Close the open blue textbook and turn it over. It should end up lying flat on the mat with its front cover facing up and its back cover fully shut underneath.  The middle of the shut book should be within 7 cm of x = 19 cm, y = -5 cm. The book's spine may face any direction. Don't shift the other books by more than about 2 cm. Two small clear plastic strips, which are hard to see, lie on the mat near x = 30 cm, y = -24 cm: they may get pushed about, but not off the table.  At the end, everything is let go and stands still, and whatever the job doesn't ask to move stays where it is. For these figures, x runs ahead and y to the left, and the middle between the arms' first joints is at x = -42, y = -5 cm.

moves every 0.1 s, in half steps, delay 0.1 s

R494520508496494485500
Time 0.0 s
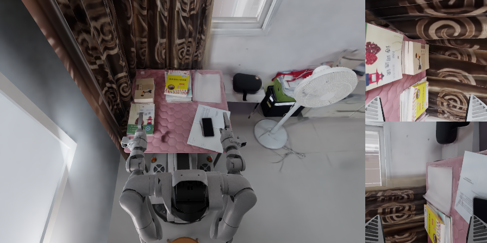C559 R569762411494533594500594467119e547772259 L444762408496535594497406535119e457773252

R489540515494488471500
R486548520493486464500e575524504
R488546521493484464500e577524509
R483544523494482466494
R488546521493484464494
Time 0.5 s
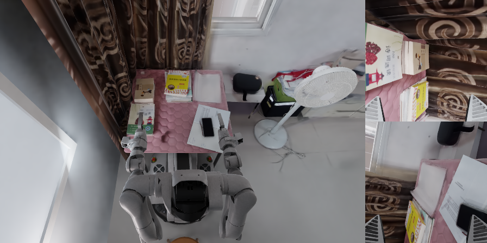C559 R566775415493541591531587462114e558776262 L444762408496535594497406535119e457773252

R488548521493484464495
R482546520492482465500
R484548521492480465500
R485546522494480466500
R486548520494480466500
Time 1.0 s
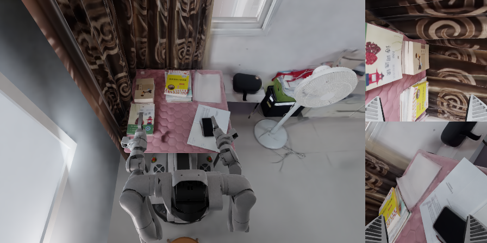C559 R564786420493549587558573463110e568780268 L444762408496535594497406535119e457773252

R484546521494480466500
R484546521494478466500e523512540
R486546520494478466500e517510543
R485546522493478468500
R484546521493478468500
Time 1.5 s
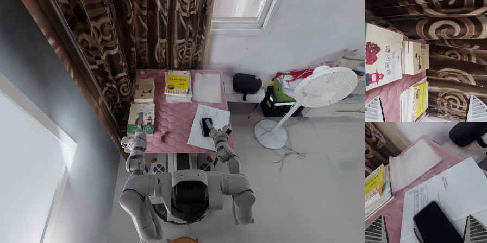C559 R560799424493557582582550473110e576782277 L444762408496535594497406535119e457773252

R491542520493478468500
R492538516494480471500e513506539
R496524514497486479500e493506525
R489520510497484483500
R491520509496482480500
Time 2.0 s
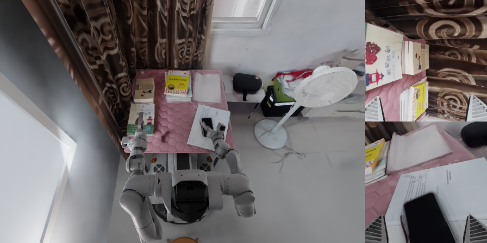C559 R558808427493562578594529485110e580783285 L444762408496535594497406535119e457773252

R496516509496484480500
R498512508496486480500e493504530
R497512505498486481500e487504527
R493508506498486486500
R494508504497488488500
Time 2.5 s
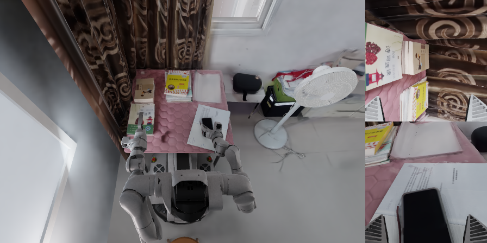C559 R557812429494566575599512497110e583783293 L444762408496535594497406535119e457773252

R496508505496486485500
R494508504495484482500
R496508505496482480500
R498502504497490488500
hold
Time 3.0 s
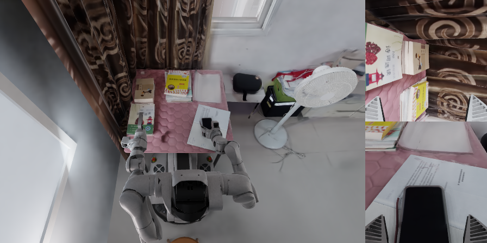C559 R557813429495569572600500507110e586783298 L444762408496535594497406535119e457773252

R496500500e508498502
R494502499e510498498
hold
hold
hold
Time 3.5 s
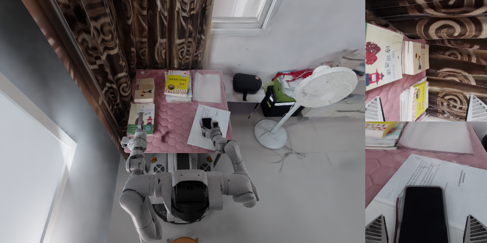C559 R556813429495569572600500508110e587783299 L444762408496535594497406535119e457773252

hold
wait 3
R496514509
R493526519
R499526517
R502524510
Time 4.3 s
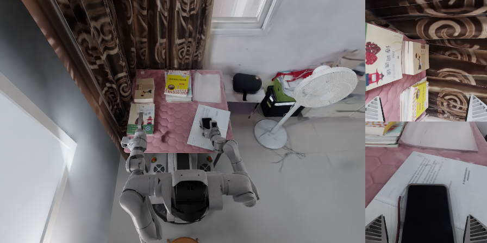C559 R555818432494569572600500508110e588782300 L444762408496535594497406535119e457773252

R502518505
R504516500
R504512497500500500495
R504508497500500500495
R504504497500500500489
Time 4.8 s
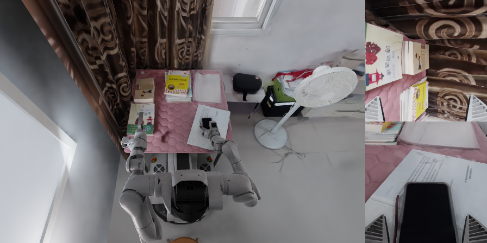C559 R555820433494569572600500508105e589782299 L444762408496535594497406535119e457773252

R503504499500500500489
R503504499501500498489
R504502497501502498489
R499502497500500500489
R498500499500500500489
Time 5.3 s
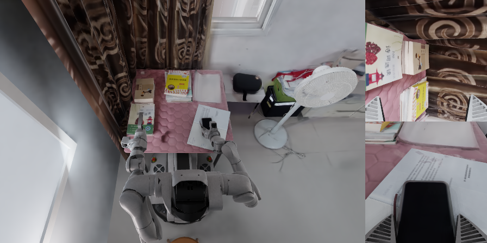C559 R555820432495569572600500507084e589782298 L444762408496535594497406535119e457773252

R500500500500500500495
R500500500500500500495
R500488500500500500495
R500476500500500500505
R501452503
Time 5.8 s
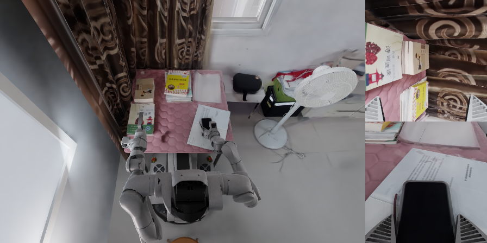C559 R555818431495569572600500508084e587782300 L444762408496535594497406535119e457773252

R502430505
R501450507
R499478506
R501492503
R503494504
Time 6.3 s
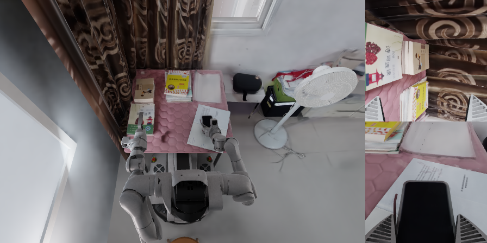C559 R555811432494569572600500508084e585783303 L444762408496535594497406535119e457773252

R503494504
R503494504
R501496503
hold
hold
hold
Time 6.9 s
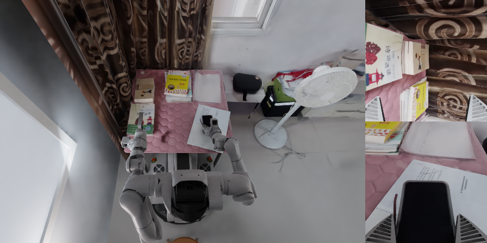C559 R555811432495569572600500508084e586783304 L444762408496535594497406535119e457773252

hold
R472496489500488500500
R443494480500474500500
R429494473500472500500
R427496473498476499500e541486510
R429494473498478499500e543484516
R442490482503482499500
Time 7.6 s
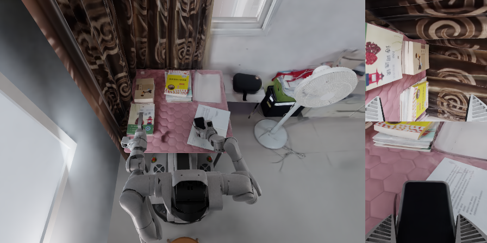C559 R538809426480570569596500528084e592781305 L444762408496535594497406535119e457773252

R434492480503480499500
R433494478500480500500e528486520
R437496479501480498500e535482525
R438494482503480499500
R436494481502480501500
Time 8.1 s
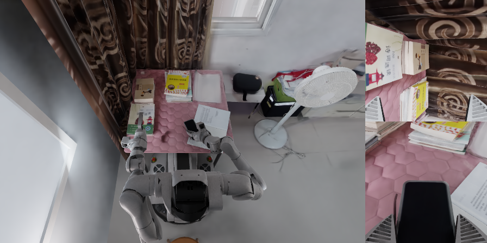C559 R520808419466569564589500546084e598777311 L444762408496535594497406535119e457773252

R436496481502480501500
R433502478501478498500e518484533
R435502479501480498500e521482536
R439500485502482501500
R433504482502480501500
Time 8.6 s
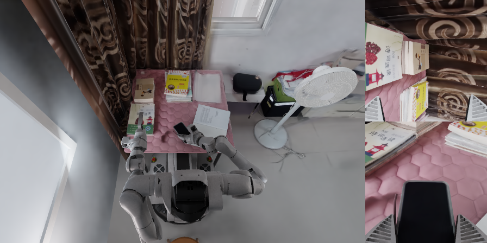C559 R503809413455570556578500562084e599775318 L444762408496535594497406535119e457773252

R435508483502480501500
R436512481502480501500e506486534
R436518481500478500500e510482536
R449512492502482501500
R454516494502480501500
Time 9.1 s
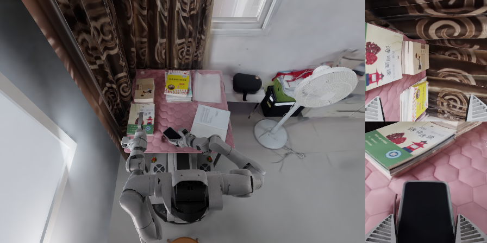C559 R488813407446569548567500574084e600772324 L444762408496535594497406535119e457773252

R449528485502474501500
R463528494502470501500
R476522500502470501500e526466539
R493516510503484499500
R501510512
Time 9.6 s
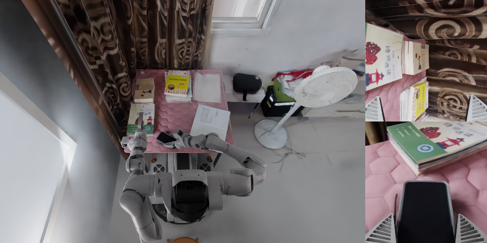C559 R479820404437569535548500588084e603768330 L444762408496535594497406535119e457773252

R500508504
R498510499
R498506499500500500525
R499504497500500500525
R499504497500500500515
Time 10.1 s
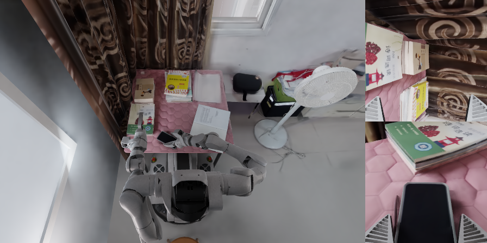C559 R480821405437569535548500588105e603767330 L444762408496535594497406535119e457773252

R499504497
R499504497
R499504497
R499504497
R499472497
R499442497
R500454500
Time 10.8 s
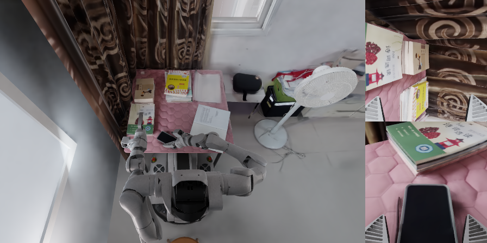C559 R479815404437569535549500587107e603767331 L444762408496535594497406535119e457773252

R501484503
hold
hold
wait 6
R525484503501508503495
R550470506504518506495
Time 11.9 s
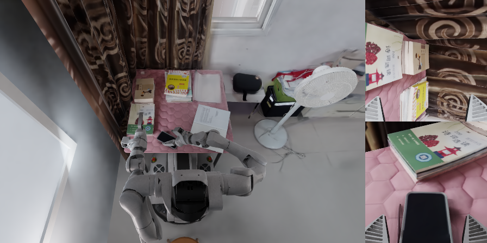C559 R483810406437568539552499585103e606766330 L444762408496535594497406535119e457773252

R566480500502518505489
R569490494500516504489
R564494499501514503489
R564500499501514503489
R570502502503516504489
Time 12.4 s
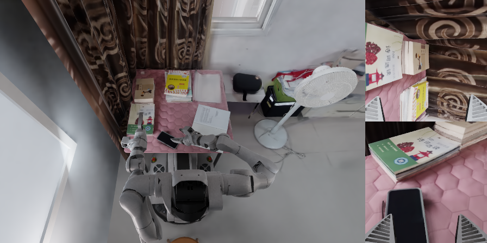C559 R499806408441564549563500577079e617760319 L444762408496535594497406535119e457773252

R566506500503514504489
R566512495501514503489
R570514497501514503489
R566516495501514503490
R566518495501514503489e531462442
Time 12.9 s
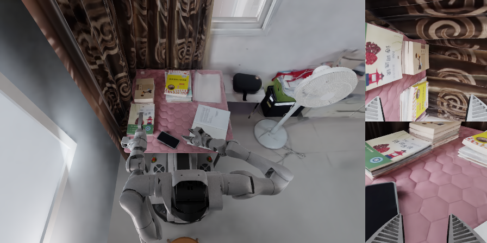C559 R517805411446560559573499568056e628750307 L444762408496535594497406535119e457773252

R570518497501514503489e526462439
R562528489498512504491
R563530487499512502500
R569526494501514503500e514466447
R565528493501514503500e501490441
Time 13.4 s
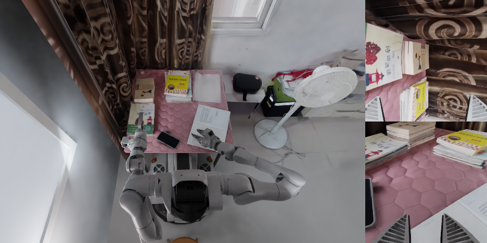C559 R532806414451557567580498560044e633742296 L444762408496535594497406535119e457773252

R562542480498516504500
R560534486500518504500
R542524491499512502500e481530441
R536520493501514503500e471546438
R537516497503518504500
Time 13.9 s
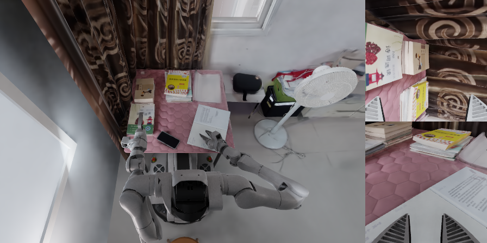C559 R545811413459555573587499549044e631743284 L444762408496535594497406535119e457773252

R528510497503514504500
R522506499505512503500
R522508499505514503500e480522467
R517510497503514504500e480522471
R514506498504514502500
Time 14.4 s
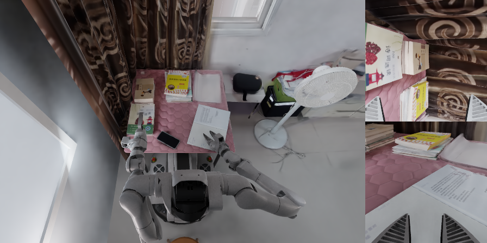C559 R553814414469551580593500537044e627749275 L444762408496535594497406535119e457773252

R512502499504512502500
R508498502504510502500
R506498501504510502500
R504496502505510503500
R505496503506512501500
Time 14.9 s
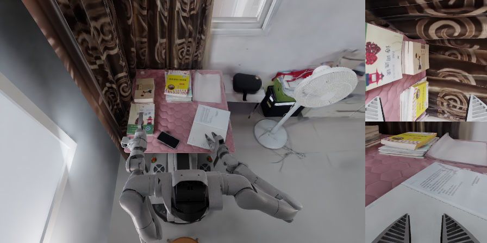C559 R555814414475549583596500529044e624752272 L444762408496535594497406535119e457773252

R507496503506514501500
R503494504505508503500
R499494502
hold
R496500498
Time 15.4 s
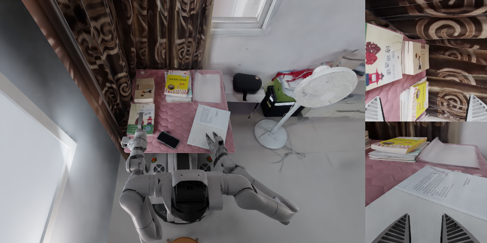C559 R557814415480547586597500523044e621755270 L444762408496535594497406535119e457773252

R495500497
R495500497
hold
hold
hold
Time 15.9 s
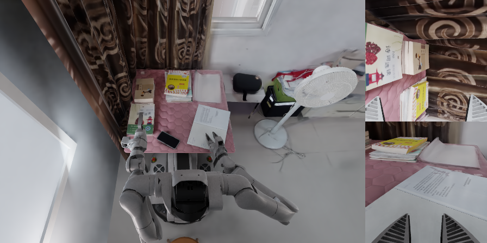C559 R556814414480546586597500523044e620755269 L444762408496535594497406535119e457773252

hold
R500512500
R500526500
R504528497
R504524495
R503520493
R503518495
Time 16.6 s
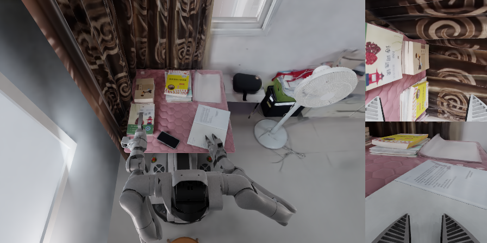C559 R556820413480546586597500523044e619756267 L444762408496535594497406535119e457773252

R504516482
R505518465
R506518443
R509518429
R509518423
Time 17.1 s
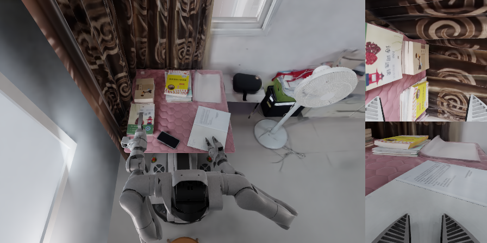C559 R557820403479544587597500523044e620751262 L444762408496535594497406535119e457773252

R511518430
R507518446
R508518455
R508516460
R507516470
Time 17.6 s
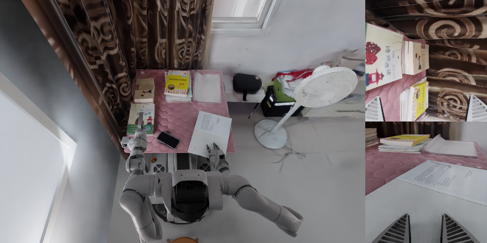C559 R558820394479544587597500523044e621745256 L444762408496535594497406535119e457773252

R509496480
R509476485
R503484488
R501504489
R506508496
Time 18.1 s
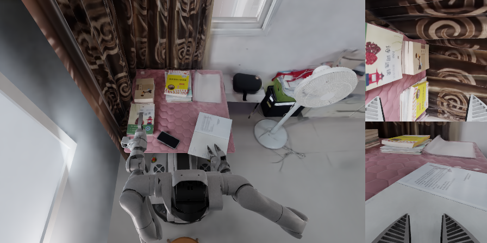C559 R558817391479545587597500523044e623740255 L444762408496535594497406535119e457773252

R505506498
R505506498
R505504498
R504504500
hold
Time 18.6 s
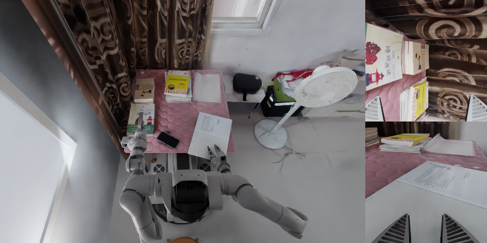C559 R559818391480546586597500523044e623741255 L444762408496535594497406535119e457773252

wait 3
R504496530500504500500
R505492560500508500500
R502486576502506501506
R502484580503506499506
R501488560
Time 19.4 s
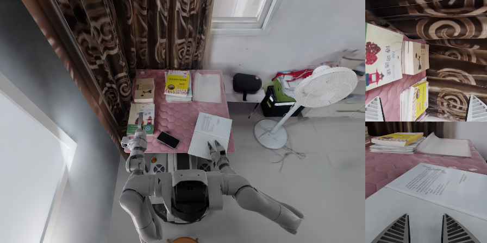C559 R560818403484547587598500518048e621748261 L444762408496535594497406535119e457773252

R502486563502504501500
R504492568502506501500
R503490559
R503490561502504501506
R504494568500506500506
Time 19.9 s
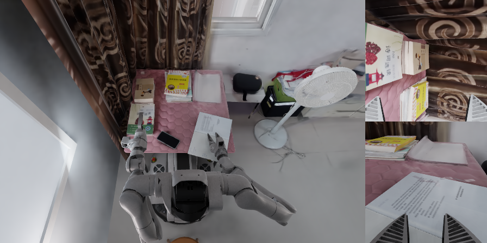C559 R561817417488547587599500514051e618758271 L444762408496535594497406535119e457773252

R503490559
R502492563504506502500
R500502566502506501500
R502496558
R502496552502504501500
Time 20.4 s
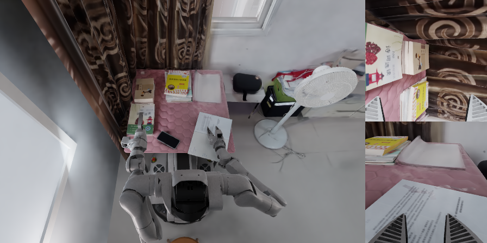C559 R563816432492547588600499509054e613767281 L444762408496535594497406535119e457773252

R499506544499504502500
R499504539501504503500
R499500530
R496504522502504501500
R495506520501504498500
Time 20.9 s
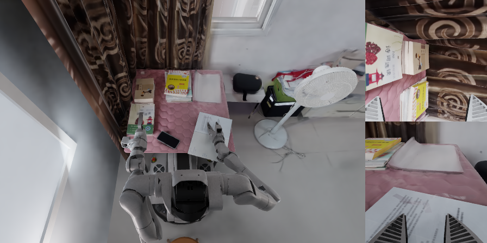C559 R564818440495547588600500506054e609772288 L444762408496535594497406535119e457773252

R497506516501504498500
R499500513
R497504505
R496506503
R495506502
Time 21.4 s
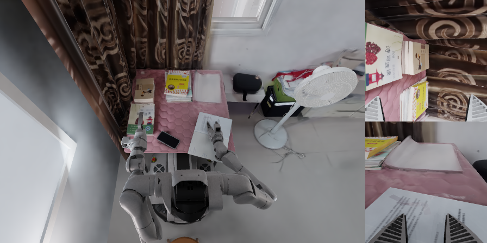C559 R564820442497547588600499503054e606774290 L444762408496535594497406535119e457773252

R495506502
R496510500
R496510500
R495508497
R495508496
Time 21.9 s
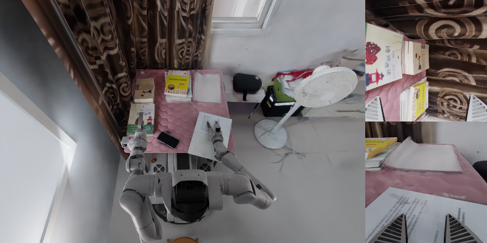C559 R564820443497546589600500503054e606774290 L444762408496535594497406535119e457773252

R495508496
R495508496
R495508496
R495508496
R495508496
R495508497
R495508496
R495508496
R495508496
R495508496
R495508496
R495502496
R495494496
R493496510
R493498525
R493500543
R492500556
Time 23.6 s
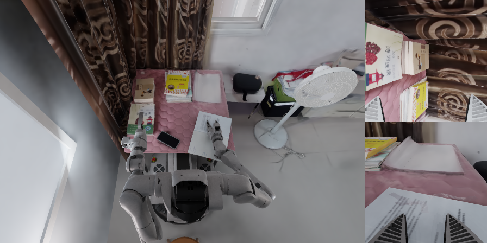C559 R563820447497546589600499504054e604775294 L444762408496535594497406535119e457773252

R495500562
R495500564
R495500562
R495500562
R495502557
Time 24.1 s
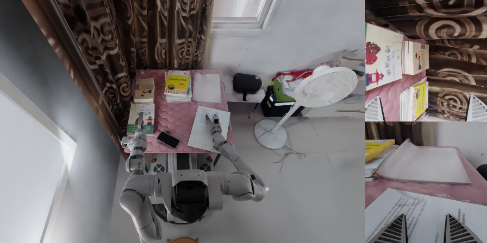C559 R563821464497546589600500503054e599777307 L444762408496535594497406535119e457773252

R495502553
R497502540
R496502531
R498494514
R497486501
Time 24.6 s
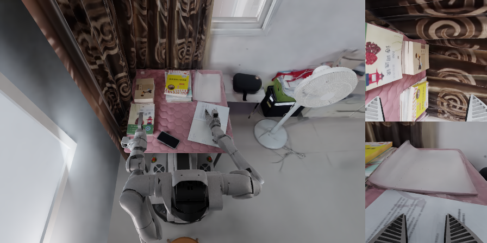C559 R562820471497546588600500504054e596777313 L444762408496535594497406535119e457773252

R500470487
R506456478
R504474482
R502494492
hold
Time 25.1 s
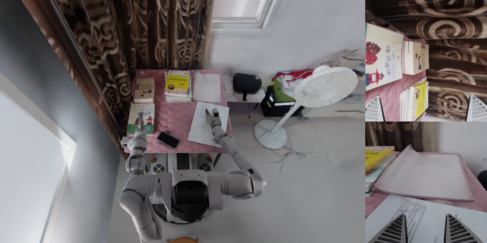C559 R562815468497546589600499504054e598777313 L444762408496535594497406535119e457773252

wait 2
R500510504
R498520510
R493522510
R491516509
R494514504
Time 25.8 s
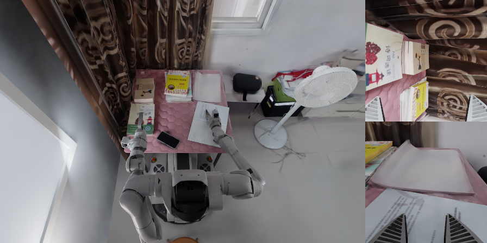C559 R563820469497547588600500503054e597777312 L444762408496535594497406535119e457773252

R496510500
R494510484
R494512471
R496512452
R501512441
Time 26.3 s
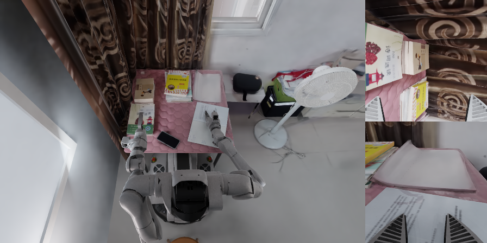C559 R562820463497545589600500504054e598777307 L444762408496535594497406535119e457773252

R502512435
R500512434
R498512433
R498514433
R500514438
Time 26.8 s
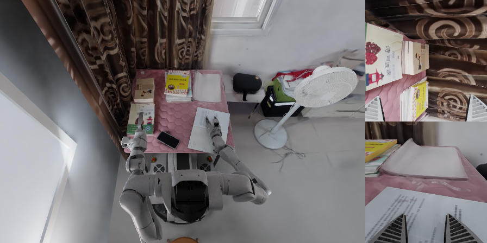C559 R562820450497545589600500504054e602776297 L444762408496535594497406535119e457773252

R501512445
R501512454
R500512471
R499512478
R500512476
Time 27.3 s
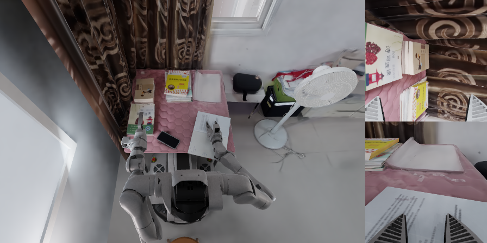C559 R562820441497545589600500504054e605774289 L444762408496535594497406535119e457773252

R501512474
R499512482
R501500489
R500486491
R499490493
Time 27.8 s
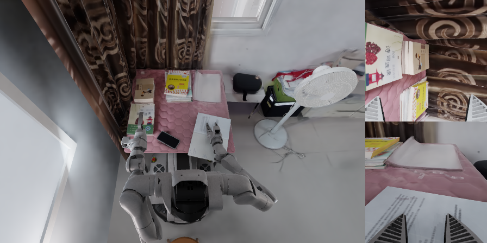C559 R563819438497546589600500504054e607773286 L444762408496535594497406535119e457773252

R498496499
hold
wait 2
R505492471502490490500
R508484444506478478500
R509482429508474477500
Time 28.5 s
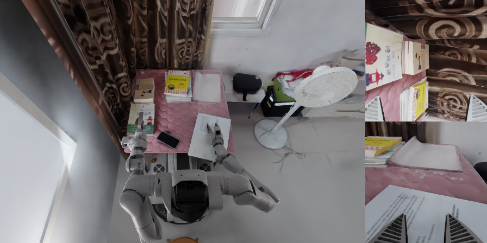C559 R564817432493544589599490512054e613766282 L444762408496535594497406535119e457773252

R508488422507476479500
R504492429504480482500
R501494428503480484496
R501490426506478483495
R499498427505480485500
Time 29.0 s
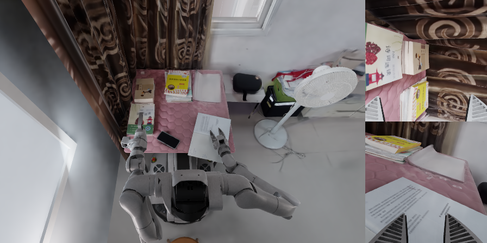C559 R567812418486540590593475526049e625749273 L444762408496535594497406535119e457773252

R499504422505480485500
R500500419506478483500e510438445
R500506420503480484500e497452439
R507512419502484486495
R507504419505482485495
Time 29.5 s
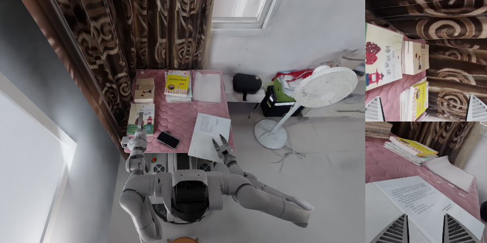C559 R568809400475536590581457539045e628733260 L444762408496535594497406535119e457773252

R507506424504482486500
R508508422504482486500e469476428
R508506420508482484500e459484422
R515502434509486486500
R511504434510484487500
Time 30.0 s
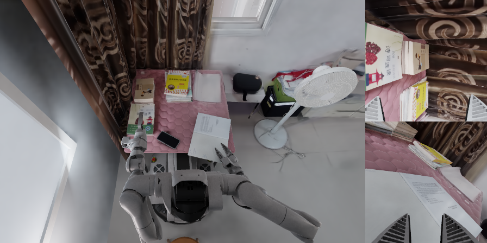C559 R570809385467534588569444547044e624727248 L444762408496535594497406535119e457773252

R508508426511482485500e463494447
R509508434509484486500e454504443
R514512441512484484500
R511514443517480482500
R505512460511486490500e470524479
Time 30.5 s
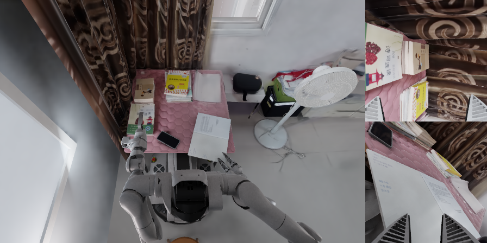C559 R573812368458530586550429550044e617727240 L444762408496535594497406535119e457773252

R499518469510486489500e465540481
R499520473516482485500
R501514483511486490500
R497516488511486490500
R492518488515482487500e484546510
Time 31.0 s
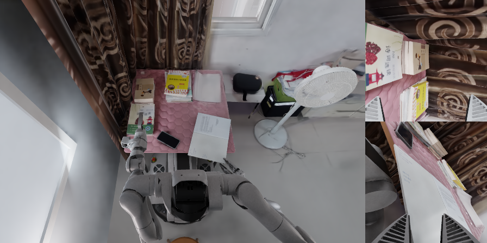C559 R574817362451527583536420548044e614733239 L444762408496535594497406535119e457773252

R495516491514484489500e482546509
R498508499513486491500
R497508501513486491500
R496508500513488491500
R495508497510490493500
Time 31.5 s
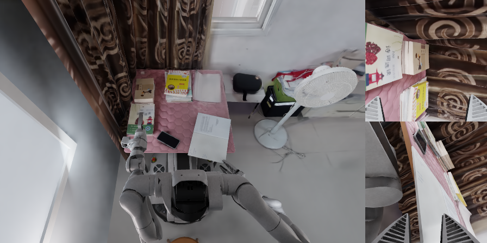C559 R574821360443523579521411541044e613741243 L444762408496535594497406535119e457773252

R493508497511486492500
R491510496514484489500
R493510497514484489500
R494506499507490494500
R496502500
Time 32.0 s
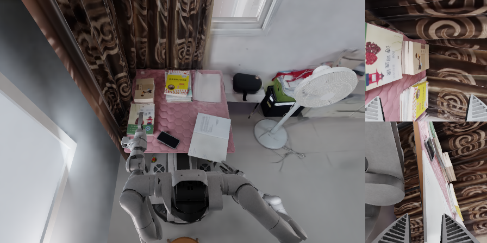C559 R574822360438521575510407534044e614745247 L444762408496535594497406535119e457773252

R493502497
R492502494
R492502494
R492502494
R494502495
R496502498
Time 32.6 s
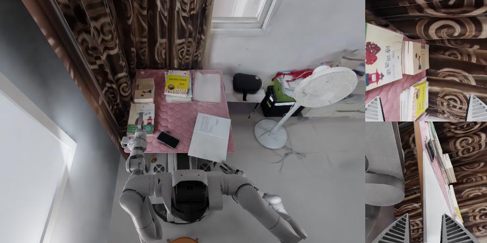C559 R573822360437521575510407534044e614746248 L444762408496535594497406535119e457773252

hold
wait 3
R488500516509496495500
R476500533516490490500
R475498548521490488500
R476496551523492489500
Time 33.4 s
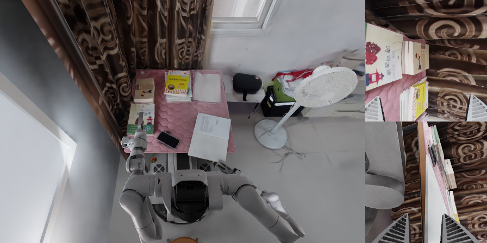C559 R567823365433517572502403525044e614750252 L444762408496535594497406535119e457773252

R477496553523492489500
R477496553521492488500
R481496546521492488482
R485496537522492490482
R495496524513496495468
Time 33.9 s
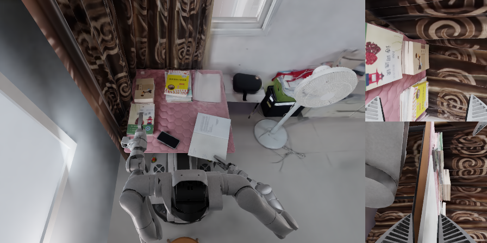C559 R561823373428511569493401509017e613756258 L444762408496535594497406535119e457773252

R505494518507500499477
R506498507503502499491
R505508503500502496493
R505508503500500496493
R506510501499500497494
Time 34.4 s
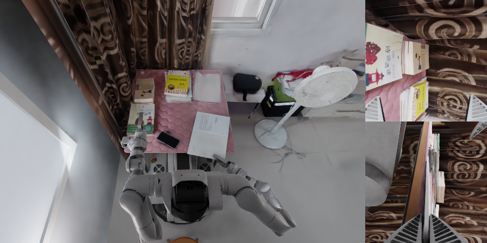C559 R561821375428509569493400506007e613756258 L444762408496535594497406535119e457773252

R498488504483506503494
R487466505470512508494
R475458497466512515494e495464449
R469456495467512520494
R469454505468510521494
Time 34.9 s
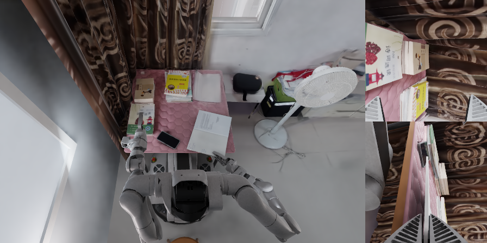C559 R558813378433518572505404527007e614752253 L444762408496535594497406535119e457773252

R467450513468510521494
R481468509482506511494
R495488502
R504496502
R503496504
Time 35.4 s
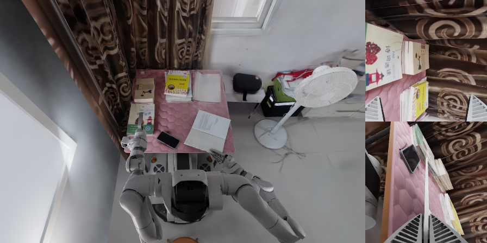C559 R553807379434522572514410540006e614747249 L444762408496535594497406535119e457773252

R503496504
R505496504
R505496504
R503498504
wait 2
R489480515486504507494
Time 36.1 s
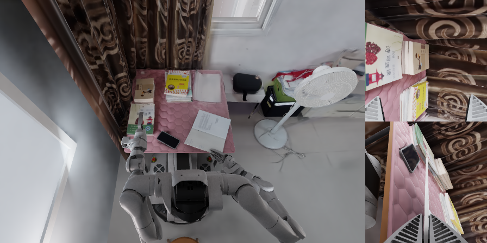C559 R554807379434522572514410540006e615746249 L444762408496535594497406535119e457773252

R475462526472508513494
R463460527465508513494
R459464527465508514494
R460468530466508515494
R460470534466508515494
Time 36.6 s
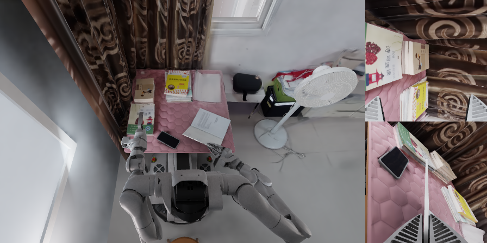C559 R547797388437534570531428562006e619742251 L444762408496535594497406535119e457773252

R462470540466508515494
R463474542467506513494
R464478545467506513494
R466480548466506515494
R470486550468508516494
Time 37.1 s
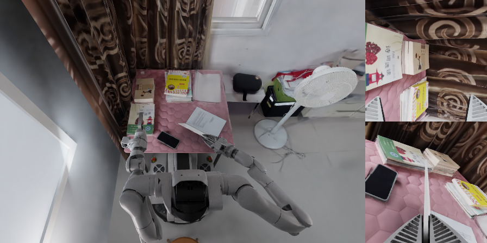C559 R537788401436544563548459578007e625745266 L444762408496535594497406535119e457773252

R470490550468508516494
R471492553468508516494
R476494555468508516494
R482498558470508517494
R500500500500500500494
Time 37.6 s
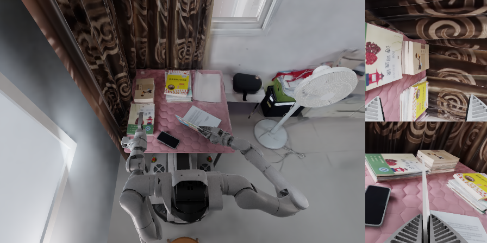C559 R532785408433547558555478581007e629748281 L444762408496535594497406535119e457773252

R500500500500500500494
R491500505496500505494
R496498503
hold
hold
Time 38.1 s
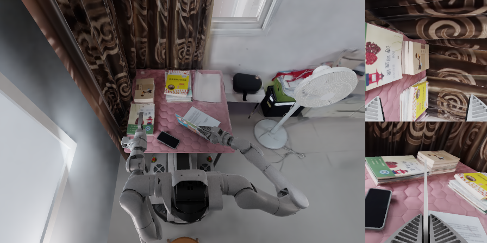C559 R532785409433547558555479581006e629748283 L444762408496535594497406535119e457773252

hold
R504492515490504513494
R510482531478506523494
R510484540474508523494
R502488543473508520494
R495492544475508521494
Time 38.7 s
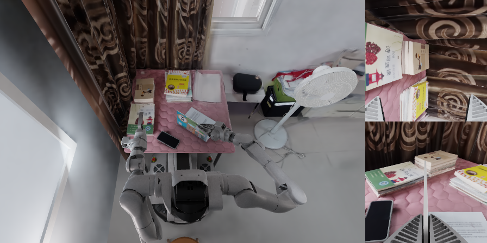C559 R532783414428545552561505579006e629749291 L444762408496535594497406535119e457773252

R493494548475508521494
R490498550475508521494
R487500551475508519494e479530563
R488504554476508522494e469540561
R485506555476508524494
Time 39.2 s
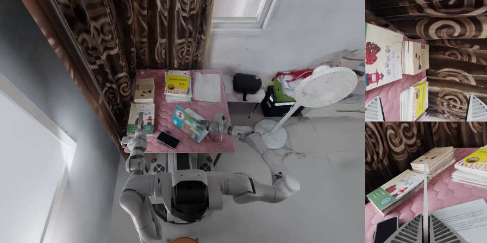C559 R528785424422542546561537570006e626754305 L444762408496535594497406535119e457773252

R487510556476508524494
R490512559475508526494
R494514561477508527494
R497516563477508527494
R499520559476508528494
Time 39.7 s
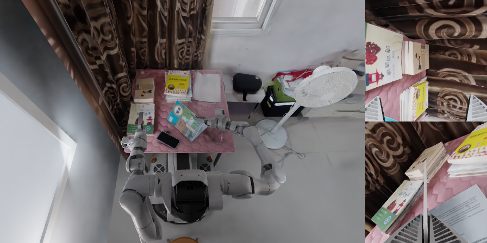C559 R526793438416534542553568551006e615762320 L444762408496535594497406535119e457773252

R499522555476508528494
R501526545476508528494
R504528539476508528494
R508534530476508528494
R511536523476508528494
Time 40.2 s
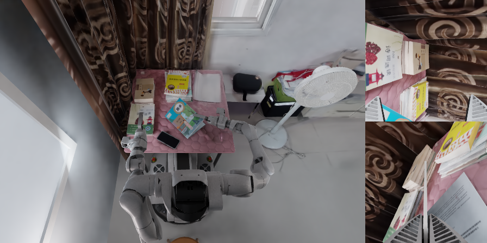C559 R528803447412523541537588530006e605766330 L444762408496535594497406535119e457773252

R516540514478508529494
R515540509477508531495
R515534509487502505514
R512524512498496477514
R512518512504492467531
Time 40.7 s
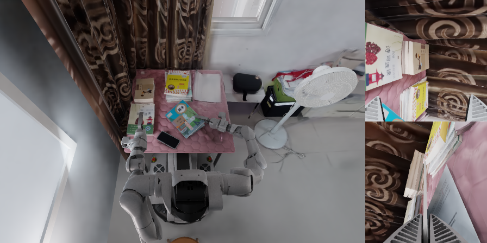C559 R532811449412524541534592518022e600765337 L444762408496535594497406535119e457773252

R512518508504490469521
R512516508502490472524
R511512510503490475516
R512504508502494486508
R515498507
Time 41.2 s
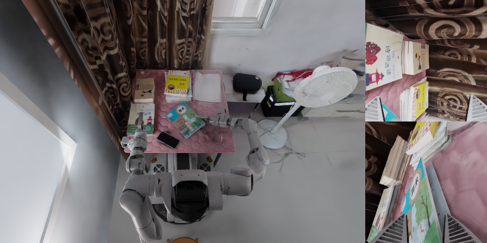C559 R534814450415539536548584523051e602761341 L444762408496535594497406535119e457773252

R521502503
R522504504
R529504505
R532504506
R541480493502500501516
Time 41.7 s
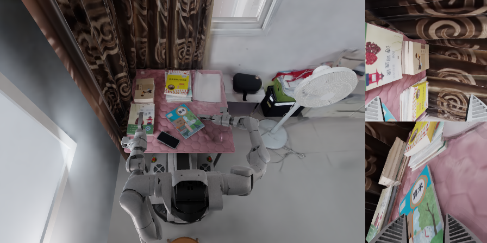C559 R540815451415539535548585523051e604759342 L444762408496535594497406535119e457773252

R545456479504502506516
R547430469503502508532
R548422463501500507525
R532456475501498503513
R514496489
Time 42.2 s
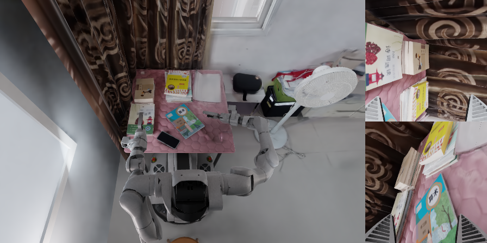C559 R550798446413533537543587525089e612756337 L444762408496535594497406535119e457773252

R503508495
R502508496
R501506498
R501506498
R501506498
R501504498
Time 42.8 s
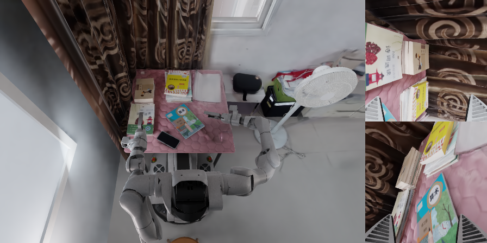C559 R550798445413533536543587525089e613755337 L444762408496535594497406535119e457773252

hold
hold
hold
hold
hold
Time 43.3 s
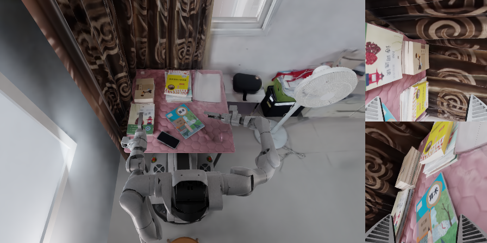C559 R550799445413533536543586525089e613755337 L444762408496535594497406535119e457773252

hold
hold
hold
hold
hold
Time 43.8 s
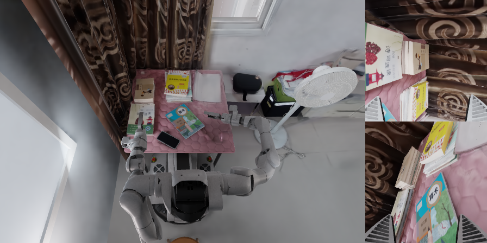C559 R550799445413533536543586525089e613755337 L444762408496535594497406535119e457773252

hold
hold
hold
hold
hold
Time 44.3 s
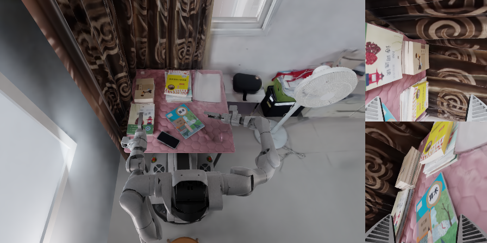C559 R550799445413533536543586525089e613755337 L444762408496535594497406535119e457773252

done
